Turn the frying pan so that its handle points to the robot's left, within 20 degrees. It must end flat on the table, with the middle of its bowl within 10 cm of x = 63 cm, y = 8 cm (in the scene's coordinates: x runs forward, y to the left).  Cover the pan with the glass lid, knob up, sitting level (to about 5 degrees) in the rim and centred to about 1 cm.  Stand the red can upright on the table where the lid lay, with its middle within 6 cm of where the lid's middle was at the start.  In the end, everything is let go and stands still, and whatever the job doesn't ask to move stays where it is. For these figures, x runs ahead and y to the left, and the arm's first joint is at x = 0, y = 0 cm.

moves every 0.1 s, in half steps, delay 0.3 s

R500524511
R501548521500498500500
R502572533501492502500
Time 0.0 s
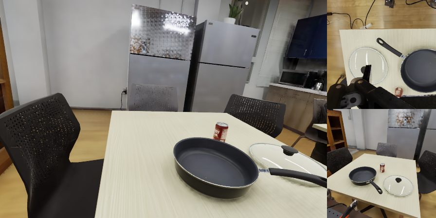C517 R592445312523597504406524477087e612388196

R505588541499488503500
R507586542500484504500
R508586544500478504500
R509586546500472504500
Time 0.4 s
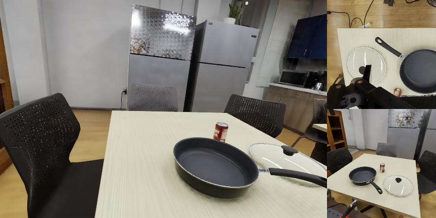C517 R592451315523597504406523476087e612388197

R509588546500468504500
R506564534500474504500
R504564533500472504500
R503568537500470504500
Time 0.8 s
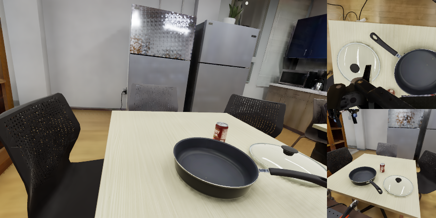C517 R592465321519598505408520467087e612385202

R503578542500466506500
R502564533500474504500
R502568533498472505500
R501570538498470505500
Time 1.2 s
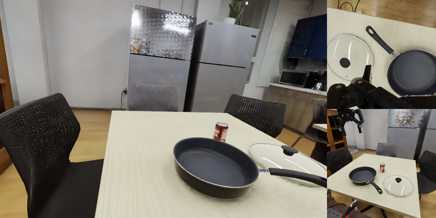C517 R593475325516599507412517455087e612384207

R501580542498466505500
R503564535499472503500
R503568535497472503500
R501572538497470503500
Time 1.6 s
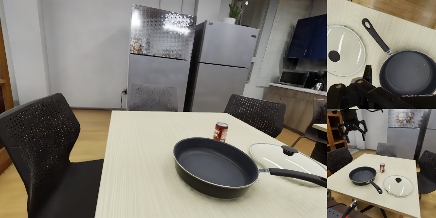C517 R593486330511599507418513444087e612382215

R501582542498466505500
R502566533497474503500
R500570534497474503500
R499574537496470506500
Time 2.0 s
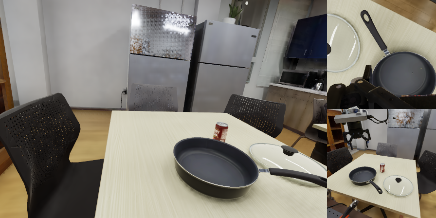C517 R593497334509599506426511433087e611380225

R496582542496468508500
R496564536496476508500
R498568539496476506500
R495572544496472506500
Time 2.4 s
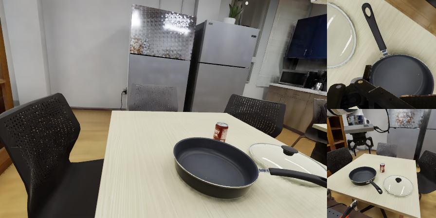C517 R594508337506600505436508423087e609380235

R495582549496468506500
R496566542497476503500
R499572543497478503500
R497576544497478503500
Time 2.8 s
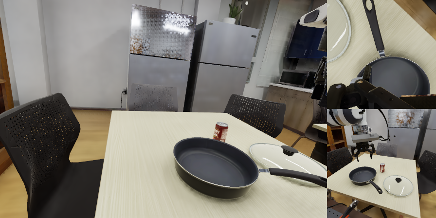C517 R594519340503600503447504416087e606381247

R498584546497476503500
R498566541499482503500
R498572541499488503500
R496576542501492502500
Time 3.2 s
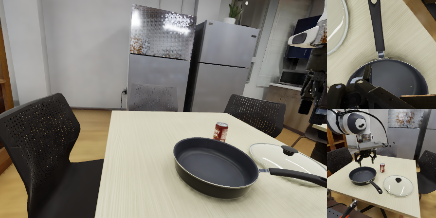C517 R594529343501600501456501410087e602384259

R498574541501492502500
R500582540
R501582538
R503568535
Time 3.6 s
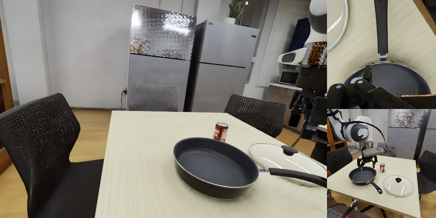C517 R594540346501600499462500407087e598389270

R502562533
R501552532
R499544530
R499532526
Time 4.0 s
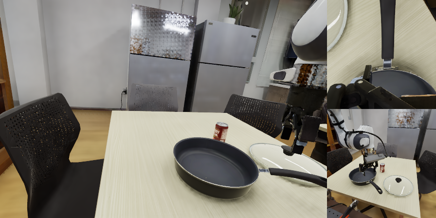C517 R594551349501600498464499407087e595395280

R498526524
R498522524
R498520522
R500520522
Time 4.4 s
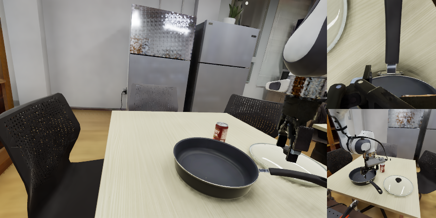C517 R595558350502600498464499407087e595400285

R500518522
R501518521
R500518522
R499514520
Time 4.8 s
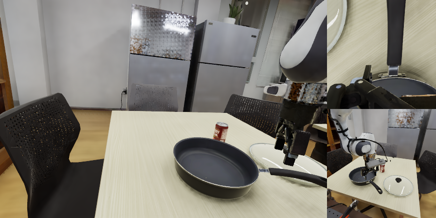C517 R594561351502600498464499407087e594402288

R498508518
R498504518
R500500517
R500500517
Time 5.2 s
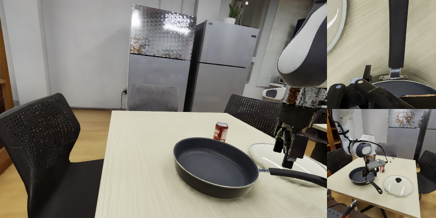C517 R595563351502600498464499407087e594404289

R500500517
R500500513
R499500509
R500500504
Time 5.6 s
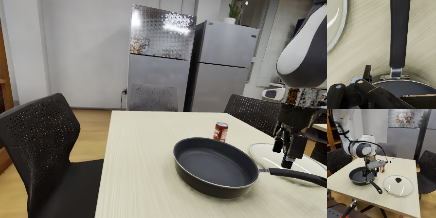C517 R594563352501600499464499407087e594404290

hold
hold
hold
hold
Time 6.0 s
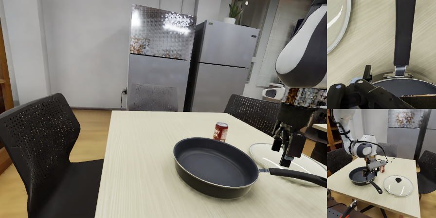C517 R595563353500600500464500407087e595404290

R502522495
R505546492
R507564491
R508574493
R506564498
R501552504
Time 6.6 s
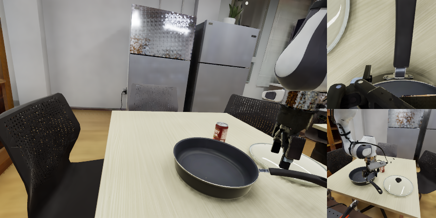C517 R595566353500600500464500407087e595406292

R500532506
R498518507
R498506505501500502460
R500500504501500502460
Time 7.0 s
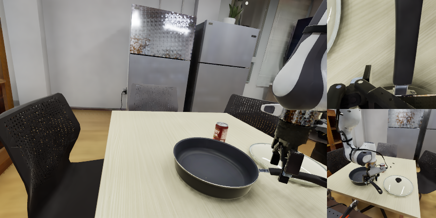C517 R596576351500600499464500407087e596412297

R501498502500500500460
R501498502500500500460
R500498500500500500460
R499498498500500500460
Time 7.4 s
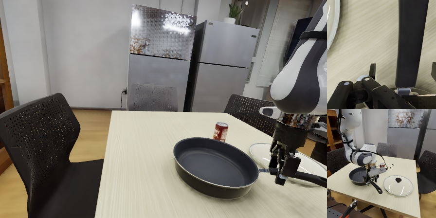C517 R595577352500600500464500407071e596414299

R499498498500500500460
R499498498500500500461
R499498498500500500470
R499498498500500500474
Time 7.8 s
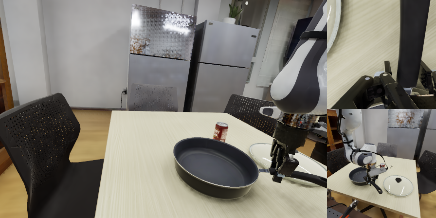C517 R595577352500600500464500407035e596414299

R499498498500500500474
R499498498500500500474
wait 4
R496488491500506500490
R492478484500512500490
R485474471500520500490
R479470461500528500490
R471470451501536497490
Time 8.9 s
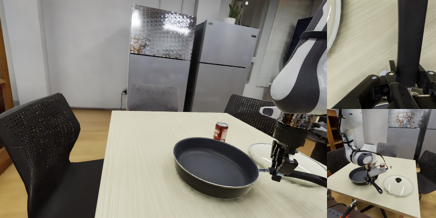C517 R595577352500600500464500407026e596414298

R466472442501544497490
R457474437501550497490
R451476437501556497490
R445476439502558499490
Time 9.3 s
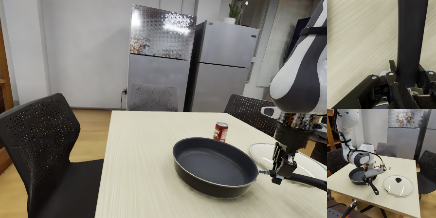C517 R592576347499600499453499412026e594412297

R440476443504560499490
R435478447504560499490
R433478452503562497490
R429478458504562499490
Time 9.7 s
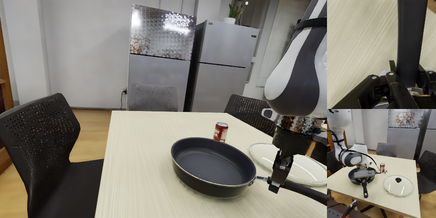C517 R584576338499600498433498426026e587411294

R426478463504562499490
R425478471504562499490
R423478478504562499490
R420480485504562499490
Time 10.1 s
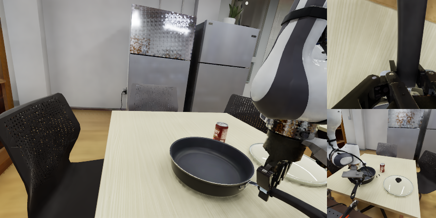C517 R573576330499600498415499448026e579410290

R419482494502560499490
R414482504502562499490
R412486511500562500490
R411488519500562500490
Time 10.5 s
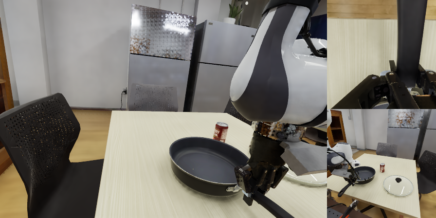C517 R561575325500600499403500474026e570409285

R408494524500562500490
R411498531499562498490
R413502535499562498490
R416504542499562498490
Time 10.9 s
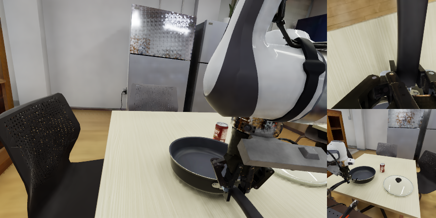C517 R548573324499600500400499502026e561409278

R416506549499562498490
R418506554497562499490
R420506560497562499490
R424506565497562497490
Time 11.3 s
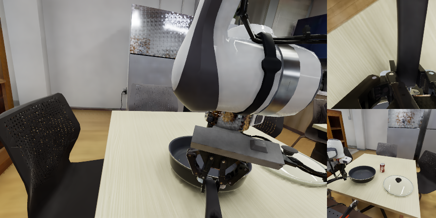C517 R535573328499600501405499530026e553412272

R427506568497562497490
R431506573499560496490
R433506577499560496490
R438506581499560496490
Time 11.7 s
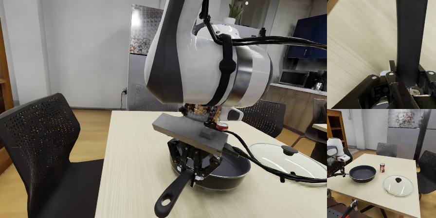C517 R523572335498600500417499556026e546417269

R442506584499560496490
R449506585496558495490
R456506581496554495490
R464506565498542494490
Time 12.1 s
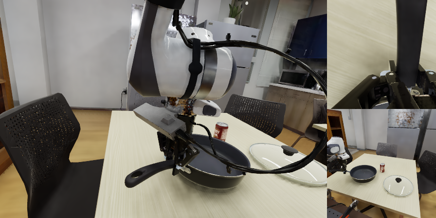C517 R514573345498600501437498578026e542424269

R472510555498536494490
R479512546498530494490
R483510540496528495490
R486508537496524495490
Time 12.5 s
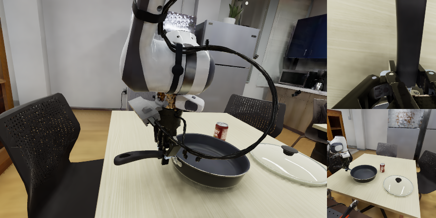C517 R508573355498600501457498590026e539432271

R489508532495520498490
R492506529495518498490
R493506526495518498490
R494506524495516498490
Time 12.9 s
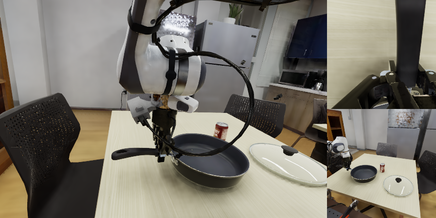C517 R505575360499600502467498594026e538437273

R494508524496516495490
R494506517496514495490
R496502512496510495490
R496500508496508495490
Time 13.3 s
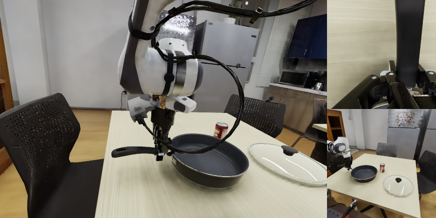C517 R505576363498600502473498596026e538440274

R498498505495508498490
R500496504495506498490
R500496504495506498490
R499496503497504497490
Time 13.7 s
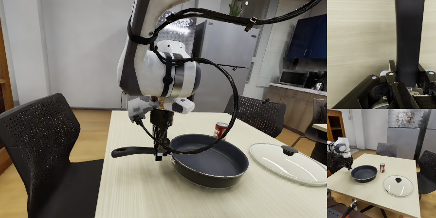C517 R504577364499600502475498597026e538442275

hold
hold
R504502499
R506502498
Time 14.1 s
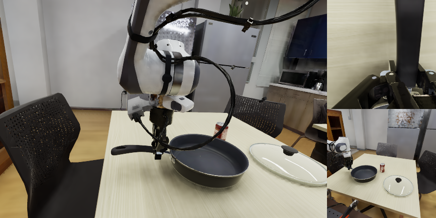C517 R503576365499600500478499597026e538442275

R506502498
R506502498
R504500499
hold
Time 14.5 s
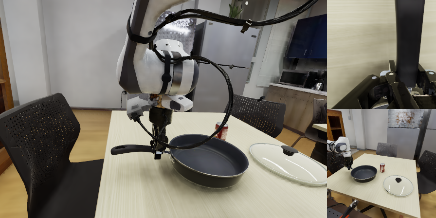C517 R503576365500600500478500598026e538442276

hold
R502500499500500500540
R502498499500500500540
R502498499500500500540
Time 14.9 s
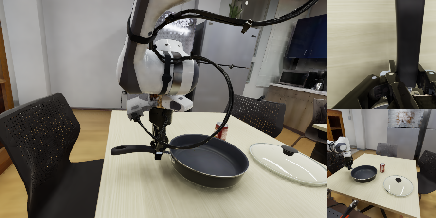C517 R504577365500600500478500597026e538443276

R500496500500500500540
R499468498500500500540
R499438498500500500536
R497396497500500500528
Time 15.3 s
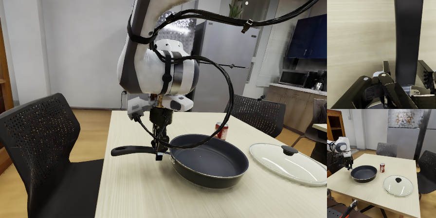C517 R504576365500600500478500597046e538442276

R495362491499500503519
R517348487499500503511
R539350483
R569394485
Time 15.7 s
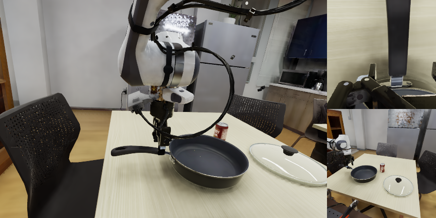C517 R504569368502600501477500597080e539439275

R587436487
R596472489
R570492489497496503500
R569496496500496504500
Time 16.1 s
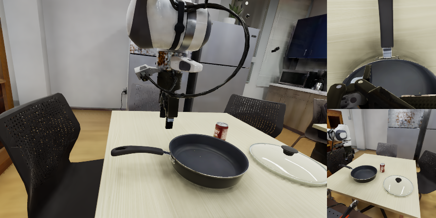C517 R510549370502600501479499598087e542426272

R570494504502494506500
R578492509502494506500
R561490509502494506500
R564490510505494507500
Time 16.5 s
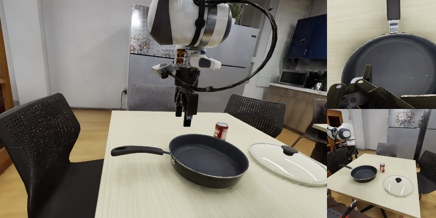C517 R523548370503600498480502598087e546421273

R567490513505494507500
R578490514505494507500
R559490510505494507500
R563490513507494506500
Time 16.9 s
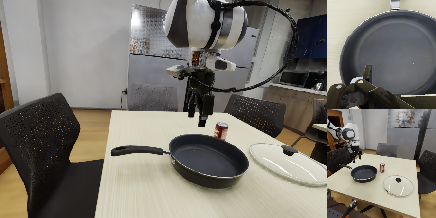C517 R534548372503600497481503598087e550419275

R565490514507494506500
R576490514506492504500
R557492511506494504500
R563490513506494504500
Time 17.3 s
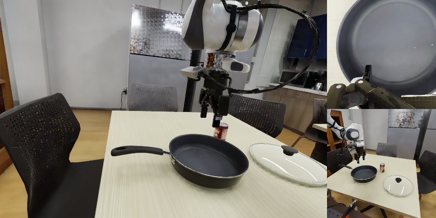C517 R546548375502600497481503598087e553417278

R568490515506494504500
R579490517506492504500
R561490514506494504500
R565490514507494506500
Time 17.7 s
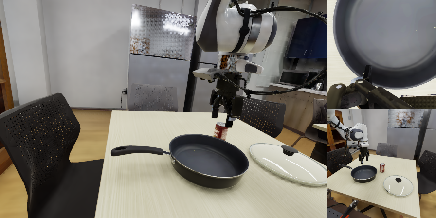C517 R557548377502600497481503598087e557416281

R568490515506494504500
R577492518506492504500
R559492514506492504500
R562492517506494504500
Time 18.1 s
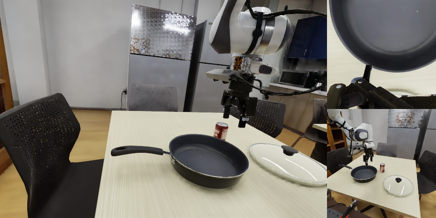C517 R568548379502600497481503598087e561415284

R565492518506494504500
R574492521506494504500
R556492518506494504500
R559492521508492504500
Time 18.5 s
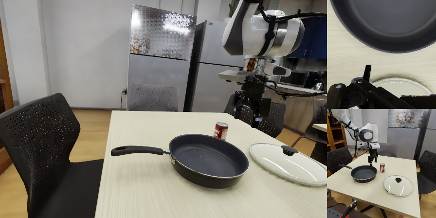C517 R580548381502600497481504598087e565415287

R562490524508492504500
R573492528508492504500
R555492526508494504500
R558492529508494504500
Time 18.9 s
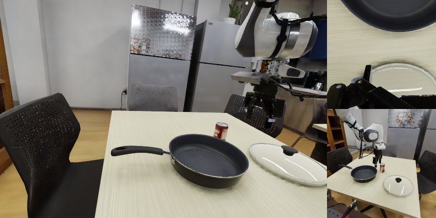C517 R591548383502600497481504598087e570415290

R561494533506492504500
R571496535506492504500
R554498531506492504500
R559500531505494502500
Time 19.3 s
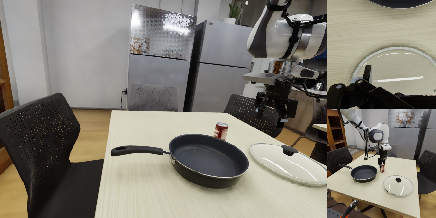C517 R603548384502600497481503598087e574415293

R563504532503492503500
R573506535503492501500
R554508529503492501500
R558518529501494502500
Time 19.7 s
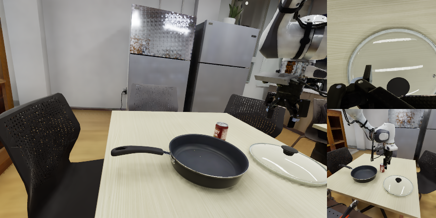C517 R614546387501600499481502598087e580416295

R559530531501492504500
R557534532501492504500
R559550533503492501500
R552560532503494501500
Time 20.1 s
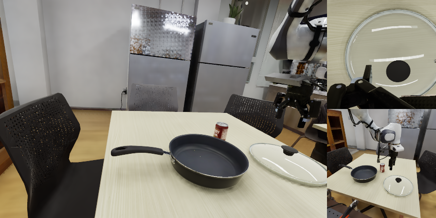C517 R625547389501600499481501598087e585418298

R535554530503494503500
R522556530503494503500
R512552532505494502500
R507548531506494504500
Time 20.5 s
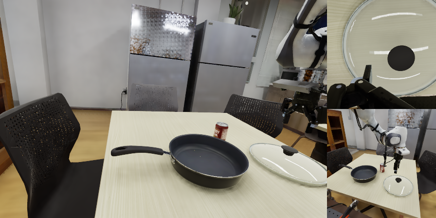C517 R635552390501600498481502598087e590422302

R502538529508494504500
R500536530508494504500
R500532528508496504500
R498530529510496505500
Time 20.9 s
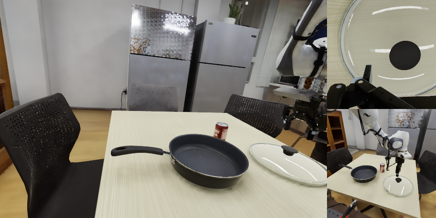C517 R638559391502600496480504598087e592427306

R498530529510496505500
R498526529510496505500
R500524528510496503500
R500526528510496503500
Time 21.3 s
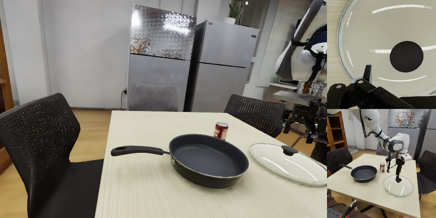C517 R639562391501600495480505598087e593430307

R498524529510496503500
R497520527511496502500
R495516527511496502500
R495512527511496502500
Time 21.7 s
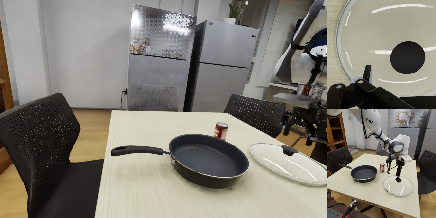C517 R639565391501600495480505598087e594432308

R495510527510496503500
R497508527510496503500
R497508520508496504500
R499508513505498502500
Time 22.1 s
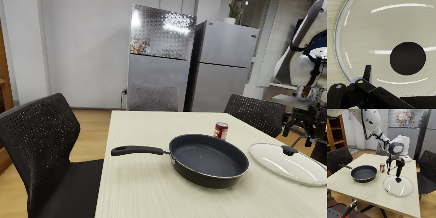C517 R639566392501600496479505598087e594433308

R500504506
hold
hold
hold
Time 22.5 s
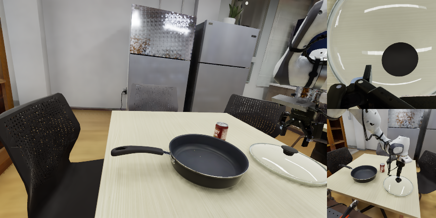C517 R639567394500600499478501598087e595434309

hold
hold
hold
R499520496
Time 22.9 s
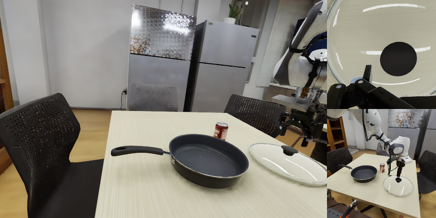C517 R639567395500600500478500597087e595435309

R499542496
R500552496
R504556499
R505546502
R506534504
R505522507
R503512507
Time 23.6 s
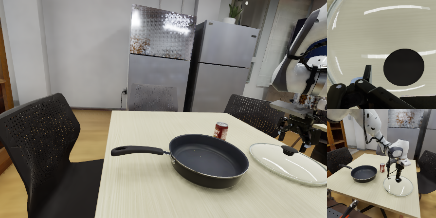C517 R638573394499600499478501598087e595437310

R502508506
R502506506
R501504504502500499481
R501504504502500499481
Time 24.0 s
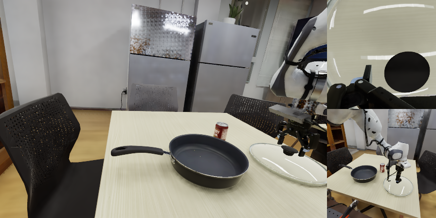C517 R638577394500600499478501598087e596440311

R501504504502500499483
R503502501500498500493
hold
hold
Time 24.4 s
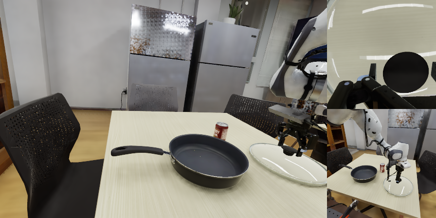C517 R638577394500600499478500598071e596441311

hold
hold
hold
hold
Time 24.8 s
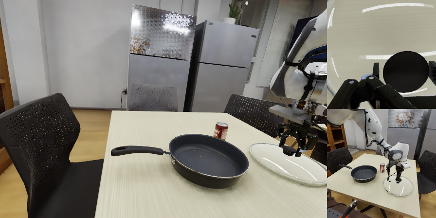C517 R639577394500600500478500597067e596441311

hold
R500500500500500500460
R500500500500500500460
R500500500500500500460
R499500498500500500460
R499500498500500500460
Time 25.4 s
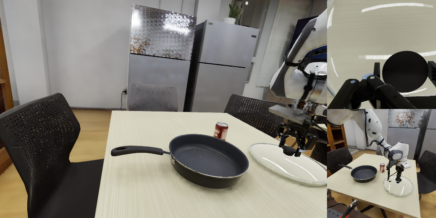C517 R639577394500600500477500597062e596441311

R499500498500500500460
hold
hold
hold
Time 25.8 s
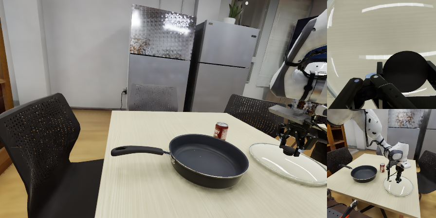C517 R639577394500600500477500597059e596440311

hold
R499484498
R499466498
R499434498
R499400498
R497356497
R494324489
R489350481
R461352465494504502490
R438360455494506500490
R416386448493506498490
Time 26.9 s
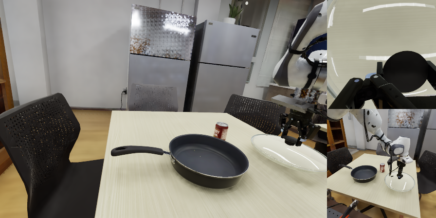C517 R640565398500600502476498597059e595434309

R401406447494506500490
R396428445494504500490
R428446450494504500490
R435456452495506498490
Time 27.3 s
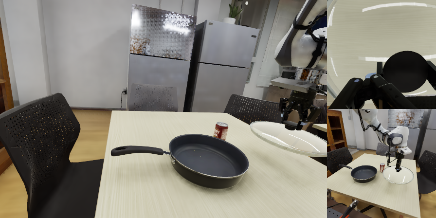C517 R632550397500600502476498597059e592423303

R434462456497506497490
R424464458497506497490
R441462467499506496490
R435462469501506497490
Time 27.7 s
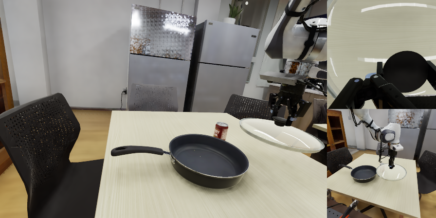C517 R618547393499600500475499597059e586417299

R430462468501506497490
R423464465501506497490
R437464470501506497490
R433464470501504497490
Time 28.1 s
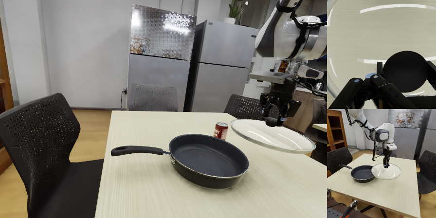C517 R607547390499600499475501597059e581415296

R429466469
R420466468503506497490
R436466473504506499490
R431466470502506499490
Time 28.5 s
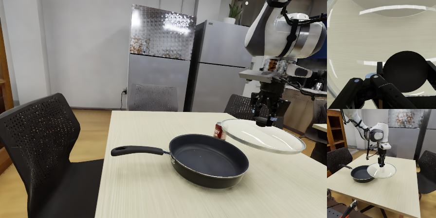C517 R596547387499600499475501597059e577414293

R427466470
R420466470
R439464474
R434466473
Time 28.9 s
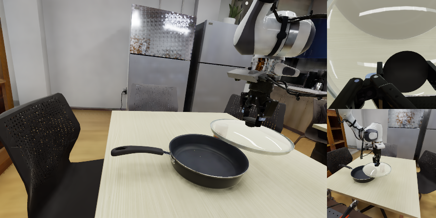C517 R585547385499600499476501597059e573413290

R432466472
R434466473
R426466472
R426466472
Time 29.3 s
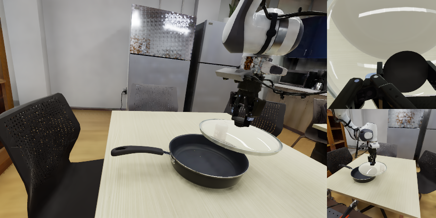C517 R573547382499600498476501597059e570413288

R440466476
R447466479
R458466484
R465466485503504497490
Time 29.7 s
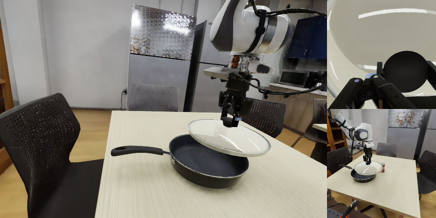C517 R562548379499600498476501597059e566412285

R475466490
R478466491
R480466493
R481466494
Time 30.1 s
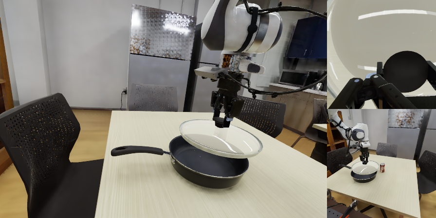C517 R555548377499600498476501597059e564412284

R479466495
R483466496
R482466496
R482466498
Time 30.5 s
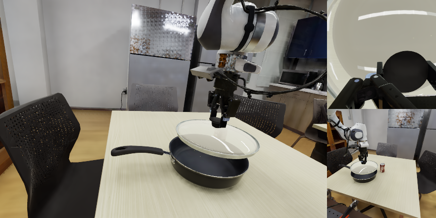C517 R552548376500600498476502597059e563412283

R485466499
R489466500
R494466502
R496466501
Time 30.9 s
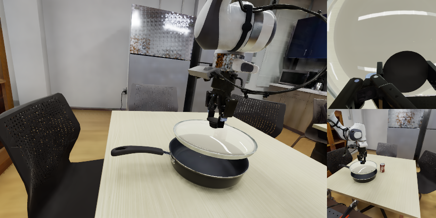C517 R550548375500600498476502597059e562412282

R497466503
R497466503
R496468501
R497476499
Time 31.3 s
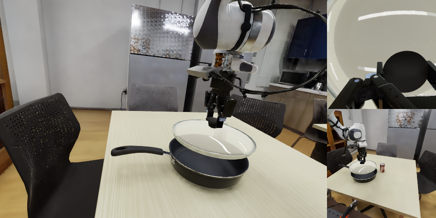C517 R549548375500600498476501597059e562412282

R502486495
R507498489
R508504488
R507506489
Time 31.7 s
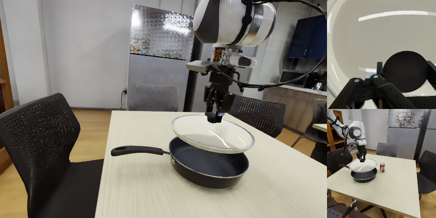C517 R548543377500600501477499597059e563411281

R504504492
hold
hold
hold
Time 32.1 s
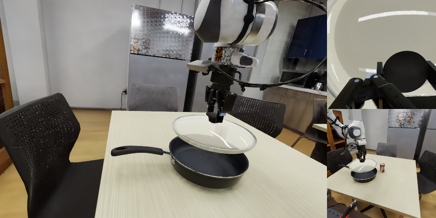C517 R549544376501600500478500598059e563410280

hold
R500526506
R500548511
R501560515
R500572517
R496570525
R492564531504500505490
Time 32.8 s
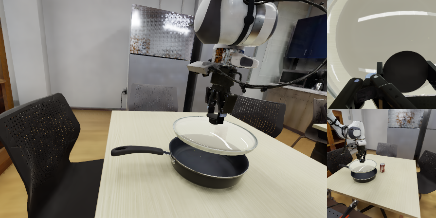C517 R549545375501600499478501597059e562411281

R489556532505500507490
R489550532505500507490
R490542529505500507490
R490540529505500507490
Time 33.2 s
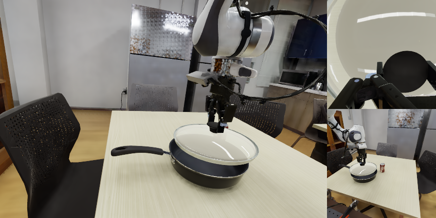C517 R550552374503600497478503597059e561414283

R489540528505498507490
R489540528505498507490
R490540525505498507490
R490536525504498505490
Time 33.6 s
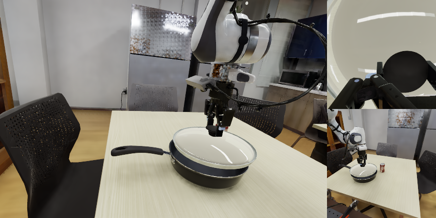C517 R550555374503600498479503598059e561416285

R492532524504498505490
R490528525505500507490
R490524525505500507490
R492524524505500507490
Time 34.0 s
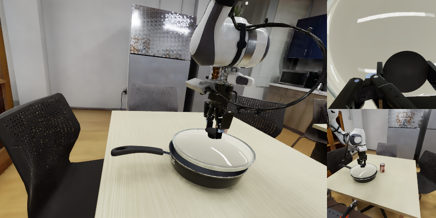C517 R550557374503600497478503598059e560418285

R491524522505500507490
R494522519504498505490
R497518514
R496510508
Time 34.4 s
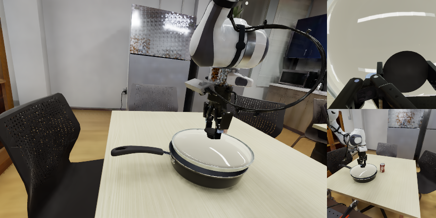C517 R549558375502600498478502598059e560419286

R497502503
R497496499
R497494499
R500494496
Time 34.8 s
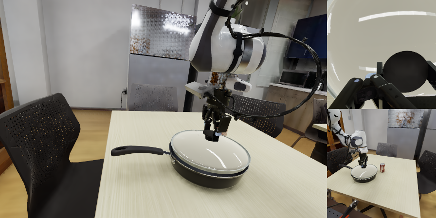C517 R549561378500600500478500597059e560421288

R500496496
R502496495
R502496495
R502498495
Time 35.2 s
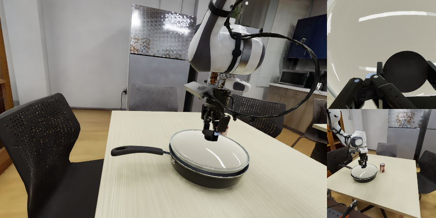C517 R549561378500600500477500597059e560422288

R502500493
R502506493
R502512493
R502518493
R504524494
R505522496
R506520498
R506514500
R504510500
R503508501
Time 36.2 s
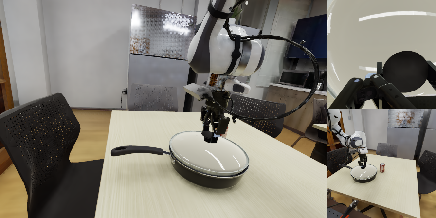C517 R548563377500600499477500597059e560422288

R503508501
R503508501
R503508501
R503506501
R503504501
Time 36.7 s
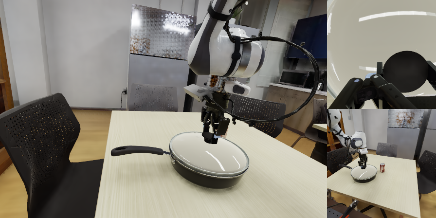C517 R548563377500600500477500597059e560422289

R503504501
R503504501500500500529
R503502501500500500529
R503502501500500500529
R501502497499500498522
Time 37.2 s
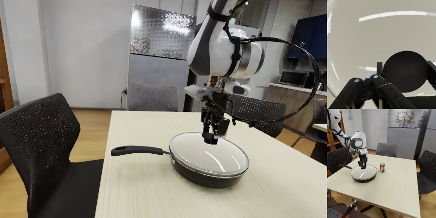C517 R548564377500600500477500597059e560423289

R498472494497500499513
R496442495497500499505
R510410515497498499500
R526388531497494497500
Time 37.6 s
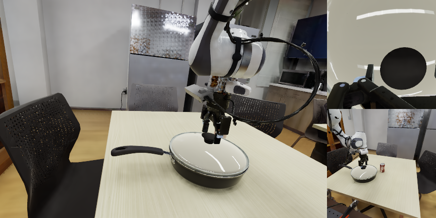C517 R549563378500600501478499597085e561422289

R543408546496486495500
R553438555493482494500
R557472562493478492500
R547494546493482492500
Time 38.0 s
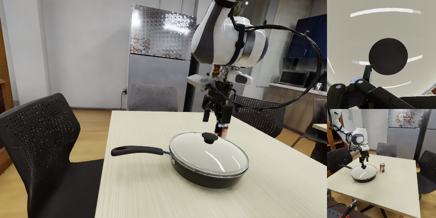C517 R550553383499600503476497597087e563419288

R545506551495482491500
R541512559494480489500
R543514569494476489500
R531512555493482492500
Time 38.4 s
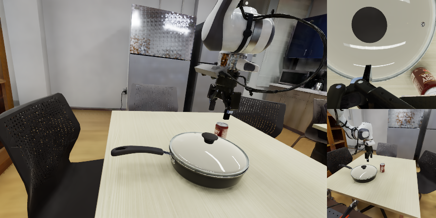C517 R558546393499600504468496595087e567418291

R535514559495482491500
R539514564495480491500
R538512562495480491500
R542522567495480491500
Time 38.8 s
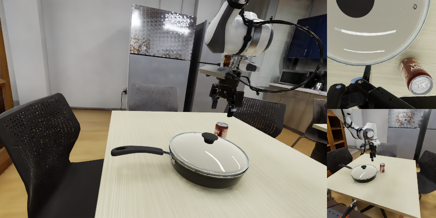C517 R564547402500600504460496592087e570423296

R542528567495480491500
R531528555495484491500
R526534546495488491500
R518536536493490492500
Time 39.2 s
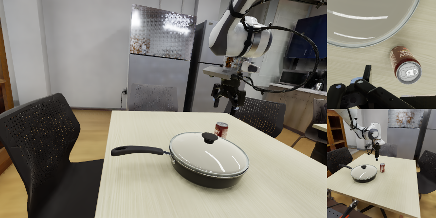C517 R570547411501600505452496588087e574430301

R514536531493492492500
R510530522493494492500
R509528518495496491500
R507524512495496493500
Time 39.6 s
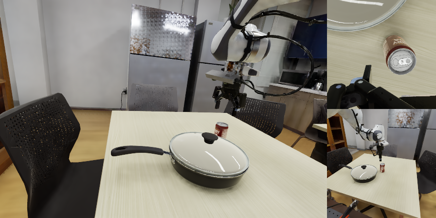C517 R575551418501600505448496585087e578438306

R505522509495498493500
R507522506493498494500
R505518502493498494500
R504520500493498494500
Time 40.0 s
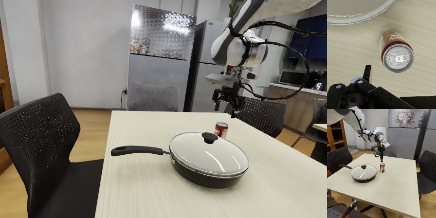C517 R576554422502600505447496584087e579443308

R504522500493498494500
R504518499493498494500
R503514497493498492500
R502510495493498492500
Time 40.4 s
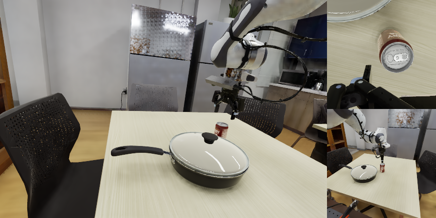C517 R577556423501600505447496584087e581446309

R502506493493498494500
R502504493493498494500
R503504490493498494500
R502504493495500493500
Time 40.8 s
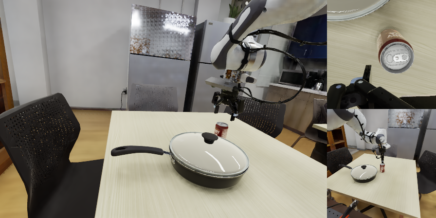C517 R577558424501600505446496584087e581448309

R500504496
R499504498
hold
hold
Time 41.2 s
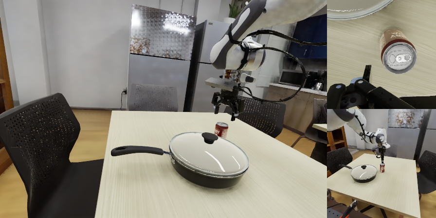C517 R577558423503600503445500583087e581449309

hold
hold
hold
R499520498
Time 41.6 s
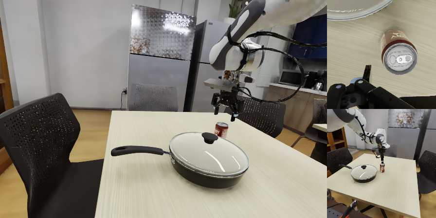C517 R577559423505600502446500584087e581450310

R497540499
R497560499
R497572503
R499572509
R501566515
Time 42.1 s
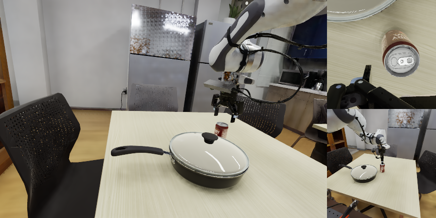C517 R577561422505600502446501584087e581451310

R501552519505500502500
R501540519507500502500
R499526520507500502500
R498518518507500502500
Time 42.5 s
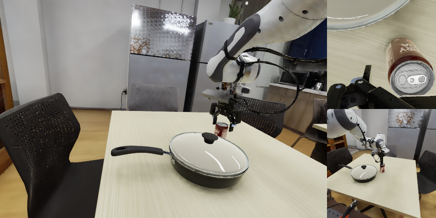C517 R577571420505600499446503584087e582458310

R498510518507500502500
R497508516507498502500
R499506515505498502460
R499504515505500502460
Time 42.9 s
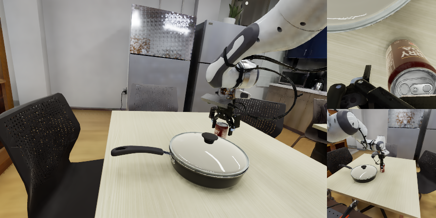C517 R577575421505600500446503584087e583463311

R501504515505500502460
R502504512505500502460
R501504508505500502460
R500504506504498500460
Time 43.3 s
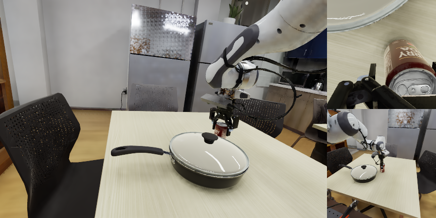C517 R577575421505600500446503584071e583464311

R500504504503498501460
R498504501502498499460
R500504500
R500504500
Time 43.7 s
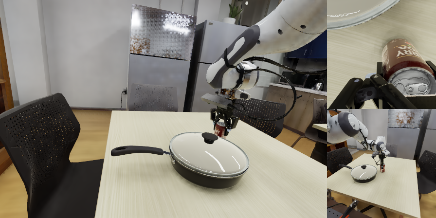C517 R577575423504600502446501584059e584464311

R499504498
R499504498
R501490497
R500476496
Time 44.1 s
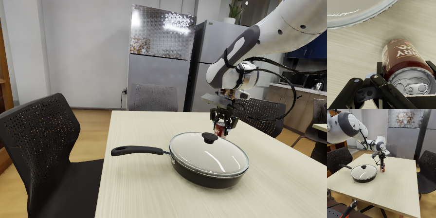C517 R577575423505600503446500584059e584464311

R502448493
R500422489
R500422487
R498432484
R500452478
R501468474494498500490
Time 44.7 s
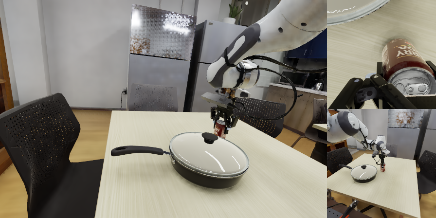C517 R577573425504600505446499584059e583463311

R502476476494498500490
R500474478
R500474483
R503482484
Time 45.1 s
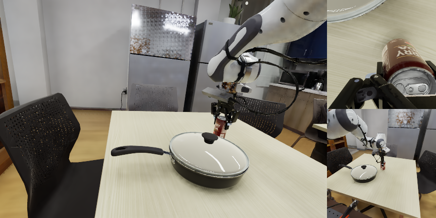C517 R577569425504600505446498584059e583458311

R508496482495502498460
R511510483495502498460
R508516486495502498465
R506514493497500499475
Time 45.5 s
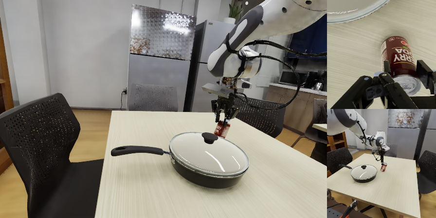C517 R576564424504600505445498584038e582454310

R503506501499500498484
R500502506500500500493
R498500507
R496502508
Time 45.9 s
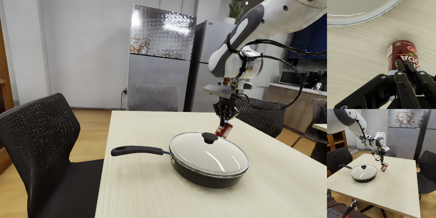C517 R577565421504600502446500584004e582453310

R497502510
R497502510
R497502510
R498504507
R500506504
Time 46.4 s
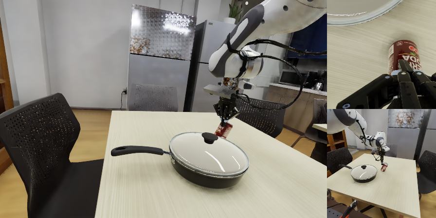C517 R577565421504600502446501584000e582453310

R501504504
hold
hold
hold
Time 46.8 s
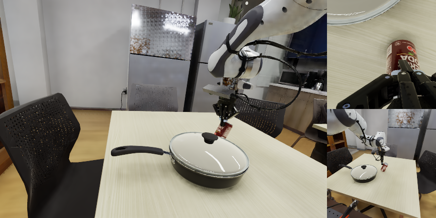C517 R577565422505600502445501584000e582454310

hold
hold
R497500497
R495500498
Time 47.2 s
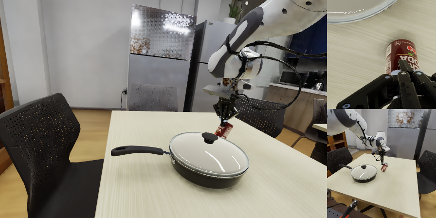C517 R577566422505600502445501584000e582454310

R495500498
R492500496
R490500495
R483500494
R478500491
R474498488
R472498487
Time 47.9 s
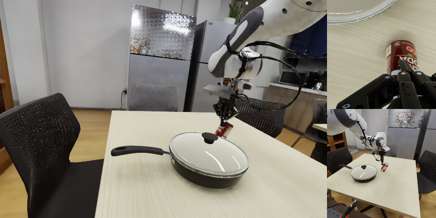C517 R577566422504600502446500584000e582454310

R471498485
R473498485
R475496484
R478494482
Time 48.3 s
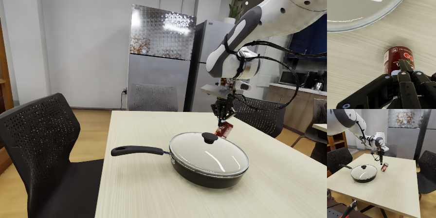C517 R573566422503600502446500584000e581454310

R483484483501500497540
R487476483501500497540
R497466486501500497540
R506456487501500497540
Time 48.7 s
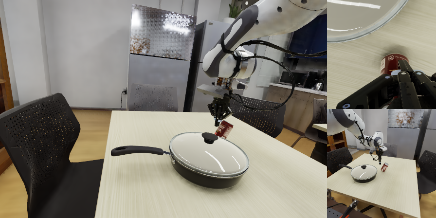C517 R570566421503600502446500584001e579454310

R518458491499500498540
R526460495499500496540
R532472499499500496540
R534482500499500496540
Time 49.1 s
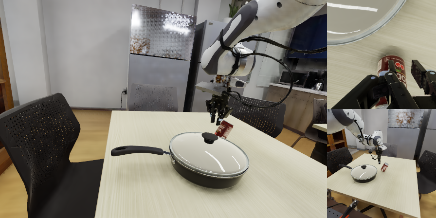C517 R568563422503600503446499584032e579453309

R533488503499498496533
R524492502499498496524
R521490505499496496516
R520492507499494496508
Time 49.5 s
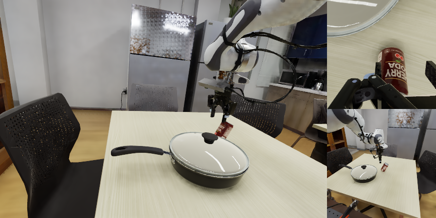C517 R571560423503600503447499585067e580451309

R521494509499494496500
R519498510499494496500
R519500512500494496500
R518502513500494496500
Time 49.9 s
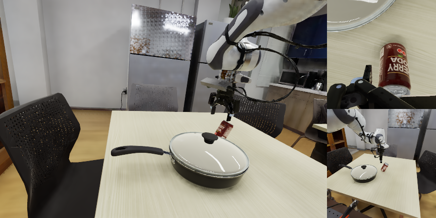C517 R573559423503600502448499585087e581451310

R514504510500494496500
R511502507500492496500
R510502505500492496500
R508502504500492496500
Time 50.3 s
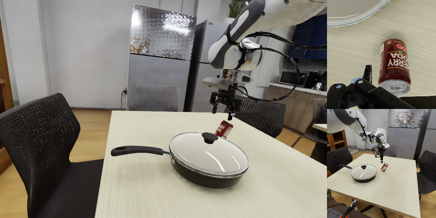C517 R575558424503600502448500586087e582452310

R508500504500494496500
R505500502
hold
hold
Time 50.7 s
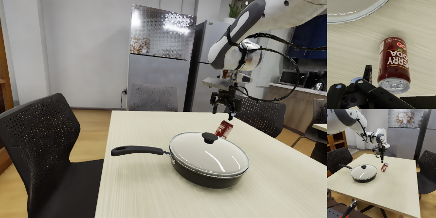C517 R575558425504600502447500585087e583453310

hold
hold
hold
R517502500507488508500
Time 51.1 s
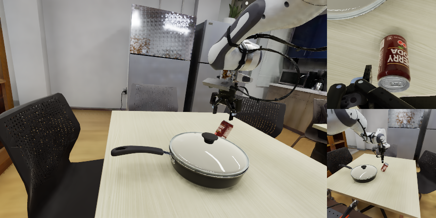C517 R576558425505600502445501584087e583453311

R533502503515476516500
R548508503520468525500
R552510496522464530500
R534518489516474526500
R512528487511484517500
R491536486508494510500
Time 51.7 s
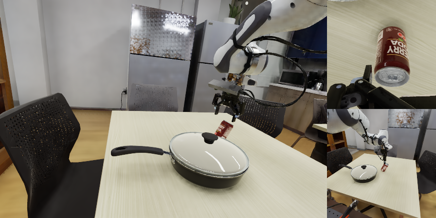C517 R581561428498600509435492576087e586452311

R476542492507498506500
R475548496506500504500
R482550503505502502500
R488544509507502502500
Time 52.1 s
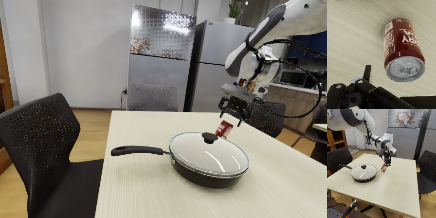C517 R586565428489599512429484568087e593451312

R490538514507504502500
R491528516507504502500
R493520515507504502500
R495514515508504504500
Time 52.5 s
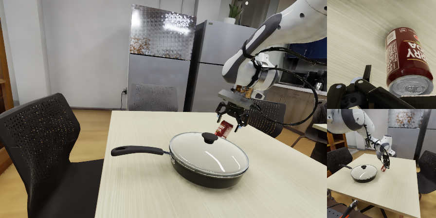C517 R584572426488599511428484568087e592454313

R494510513505506502500
R496506512505506502460
R495504510505506502460
R495504508505506502460
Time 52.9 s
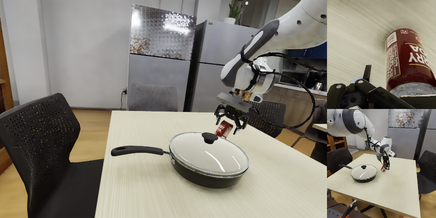C517 R583574427489599512428484567087e592457313

R494504507505506502460
R496504506505504502460
R497504503503504501460
R498504501502502499460
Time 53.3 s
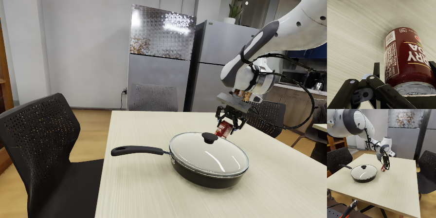C517 R583574428488598513428483568062e592458313

R497504499502502499460
R499504498
R499504496
R498504494
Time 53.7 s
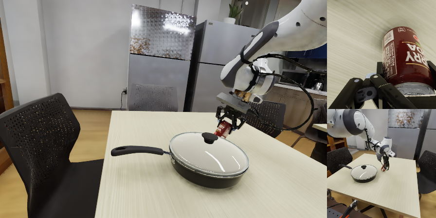C517 R583575429487598514430481568059e592459313

R498504494
R499500492
R499494492
R499486492500500494490
R500476489502500489490
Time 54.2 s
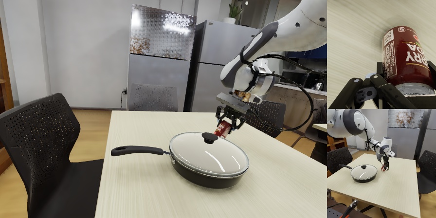C517 R582575429487598515430480568059e592459313

R500466489506500476490
R501456487508500465490
R505448485509500456490
R507442485511500451490
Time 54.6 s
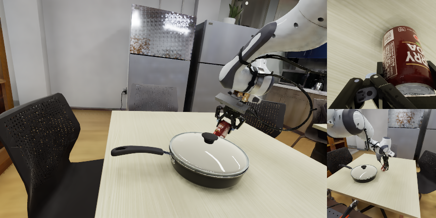C517 R582575430490598517429481568059e590458312

R513442484512502453490
R520444484511502455490
R524456485507502467490
R527464488503502480490
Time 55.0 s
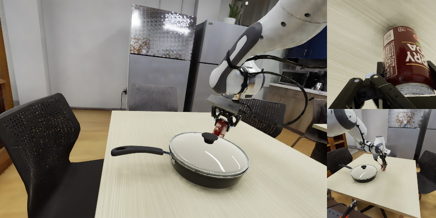C517 R580572430509597524426490567059e580456310

R528472489500502489490
R531474493497502493490
R528476494498500494490
R521476494
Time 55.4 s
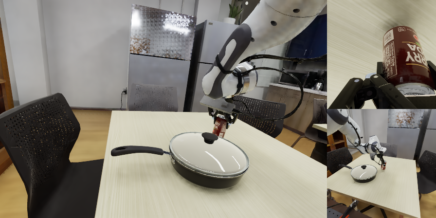C517 R579568429522593528426498567059e571454306

R514478493
R508482493
R502490495
R498498494
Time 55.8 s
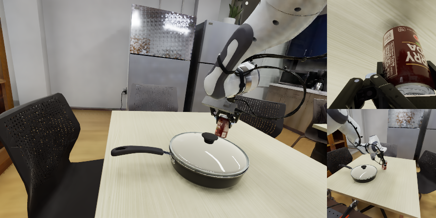C517 R582567429525593528426500567059e571453306

R494504496
R494506496
R496504500
hold
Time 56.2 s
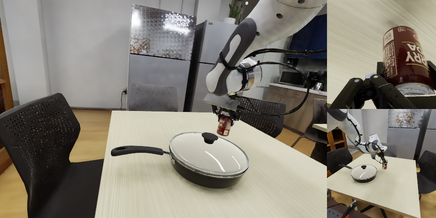C517 R583565428525593528426500567059e571451306

hold
R501500504
R501500504
hold
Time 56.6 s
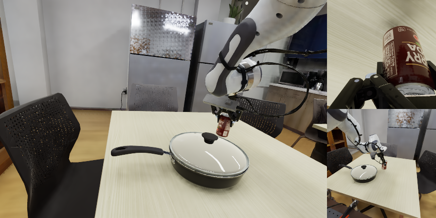C517 R582565427525593527426500567058e571451306

hold
hold
hold
hold
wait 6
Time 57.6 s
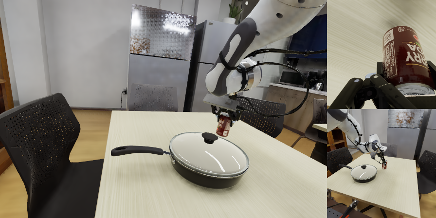C517 R583565428525593528426500567058e572450306

R517502489
R535502480
R559500465
R578496452
R564492455
R563488446
R564486442
R568486436
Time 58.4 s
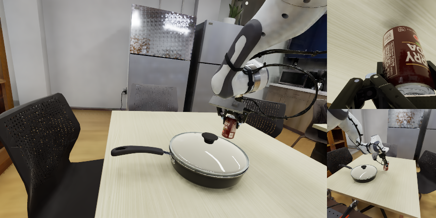C517 R591566425526593526426501568058e573449307

R577486431
R580484429
R582484429
R581482427
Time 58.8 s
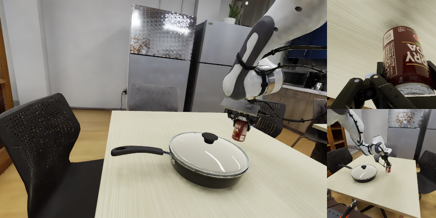C517 R601566420526593526426502568058e576443306

R581482427
R581482427
R581482427
R582480429
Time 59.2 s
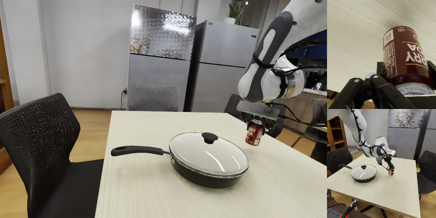C517 R614566413526593526426502568058e581437306

R582480429
R577494433
R568504436
R556512445
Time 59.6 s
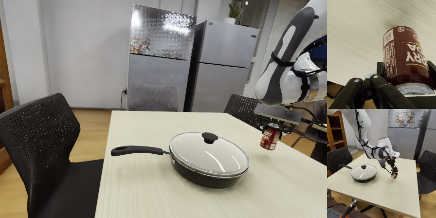C517 R627566405525593526426501568058e587432306

R538508458
R520512469
R511516479
R506520483
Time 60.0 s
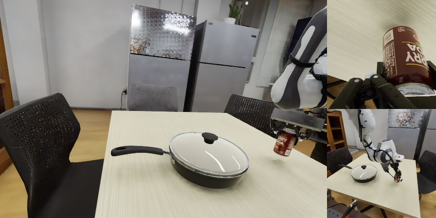C517 R637568398525594525426501568058e594429307

R510522486
R514524486505498496490
R517518489505500496490
R516518492505500496490
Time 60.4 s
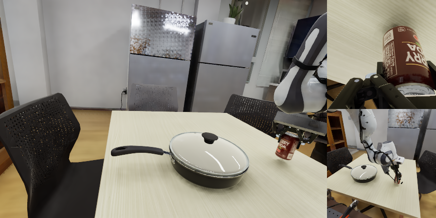C517 R637570396523594525426500567058e596430307

R515516494505500496490
R514518497505500496490
R515518499505500496490
R515514501507500495490
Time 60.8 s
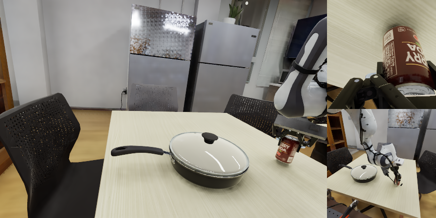C517 R638573395523594525426500567058e597431308

R516510503507500495490
R514508503507500495490
R514504503506500498490
R514504503506500498490
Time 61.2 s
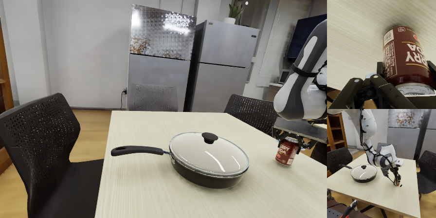C517 R637575394523594525426501567058e596432308

R513504501505500496490
R513504500
R508504499
R507504495
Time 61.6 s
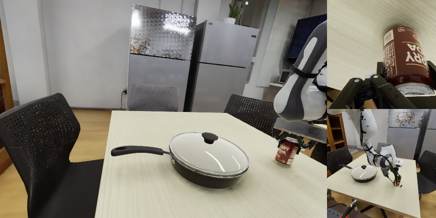C517 R638575395524594526426500567058e597433308

R507504495
R504504494
R504504494
R502504495
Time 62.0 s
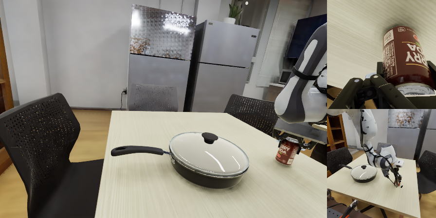C517 R639575395524593528426500567059e597433309

R502504493
R500504494500500500529
R500502494500500500529
R500502494500500500529
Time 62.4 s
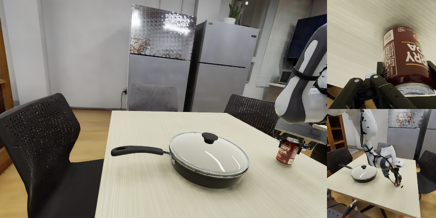C517 R639575395525593528426500567059e597434309

R499498496500500500522
R497478499500500500513
R496460501500500500505
R494432502
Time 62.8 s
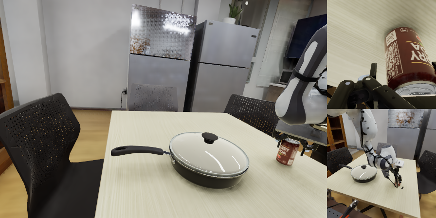C517 R640576395525593527426500567078e597434309

R491410499
R488384492
R485368482496502506500
R485358476494502507500
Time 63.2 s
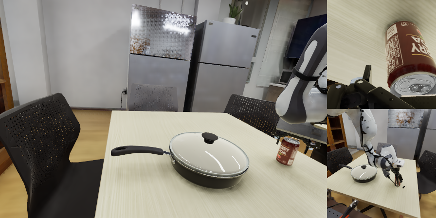C517 R641573396527592529425501566087e596433308

R483354472492502507500
R482392468492500507500
R483432466491500505500
R485470467491500505500
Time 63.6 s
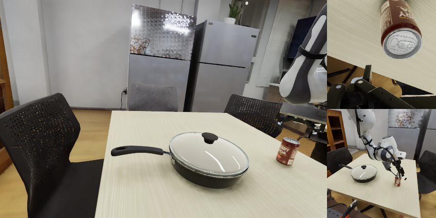C517 R641556399527591531426500567087e594423304

R489490470493500503500
R491494476493498503500
R490492480494498502500
R491488486
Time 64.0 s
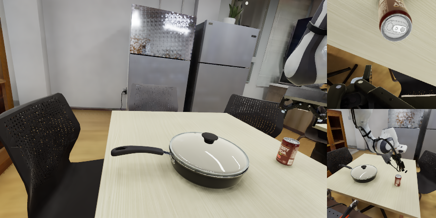C517 R640546398526592530426499568087e594415298

R492486490
R493488494
R497494497
hold
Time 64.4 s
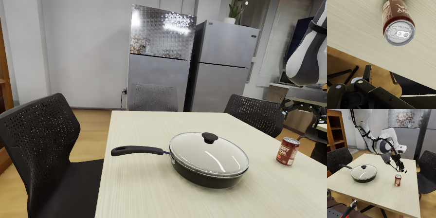C517 R640546395526593528425500567087e594414298

R500504500
R501506502
R500506504
R500504504
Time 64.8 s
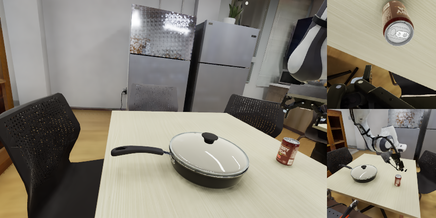C517 R639545394525593527425500566087e594412296

R500504506
R502504506
R502504506
R502504506
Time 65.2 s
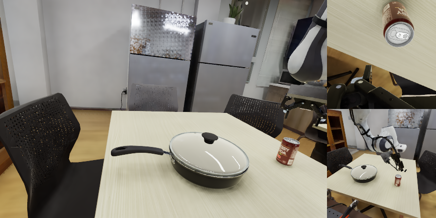C517 R639545394525593527426500567087e594412296

R502504506
R502504506
R502502506
R502502506
R503500507
R503500507
R502500506
R503500503
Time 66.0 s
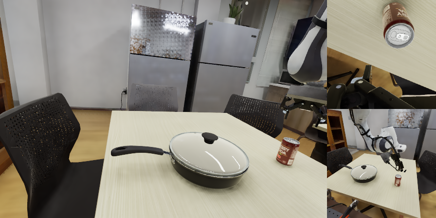C517 R639545394525593527426500567087e594412297

hold
hold
hold
hold
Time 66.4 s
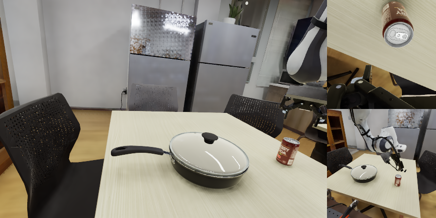C517 R639545395525593527426500567087e594412297

hold
hold
hold
hold
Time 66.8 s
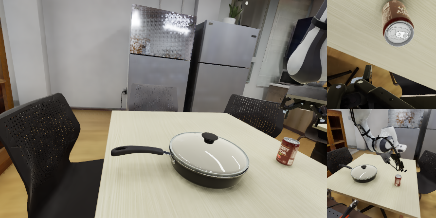C517 R639545395525593528426500567087e594412297

hold
hold
hold
hold
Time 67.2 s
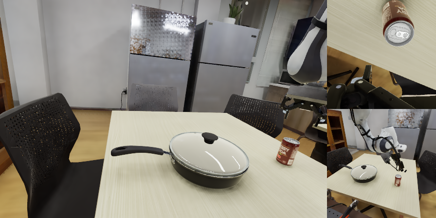C517 R639545395525593528426500567087e594412297

hold
hold
hold
hold
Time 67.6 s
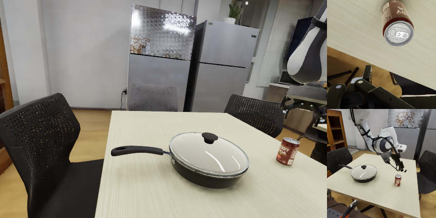C517 R639545395525593528426500567087e594412297

hold
hold
hold
hold
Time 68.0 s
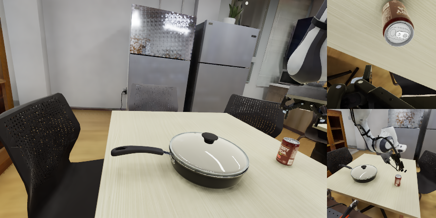C517 R639545395525593528426500567087e594412297

done
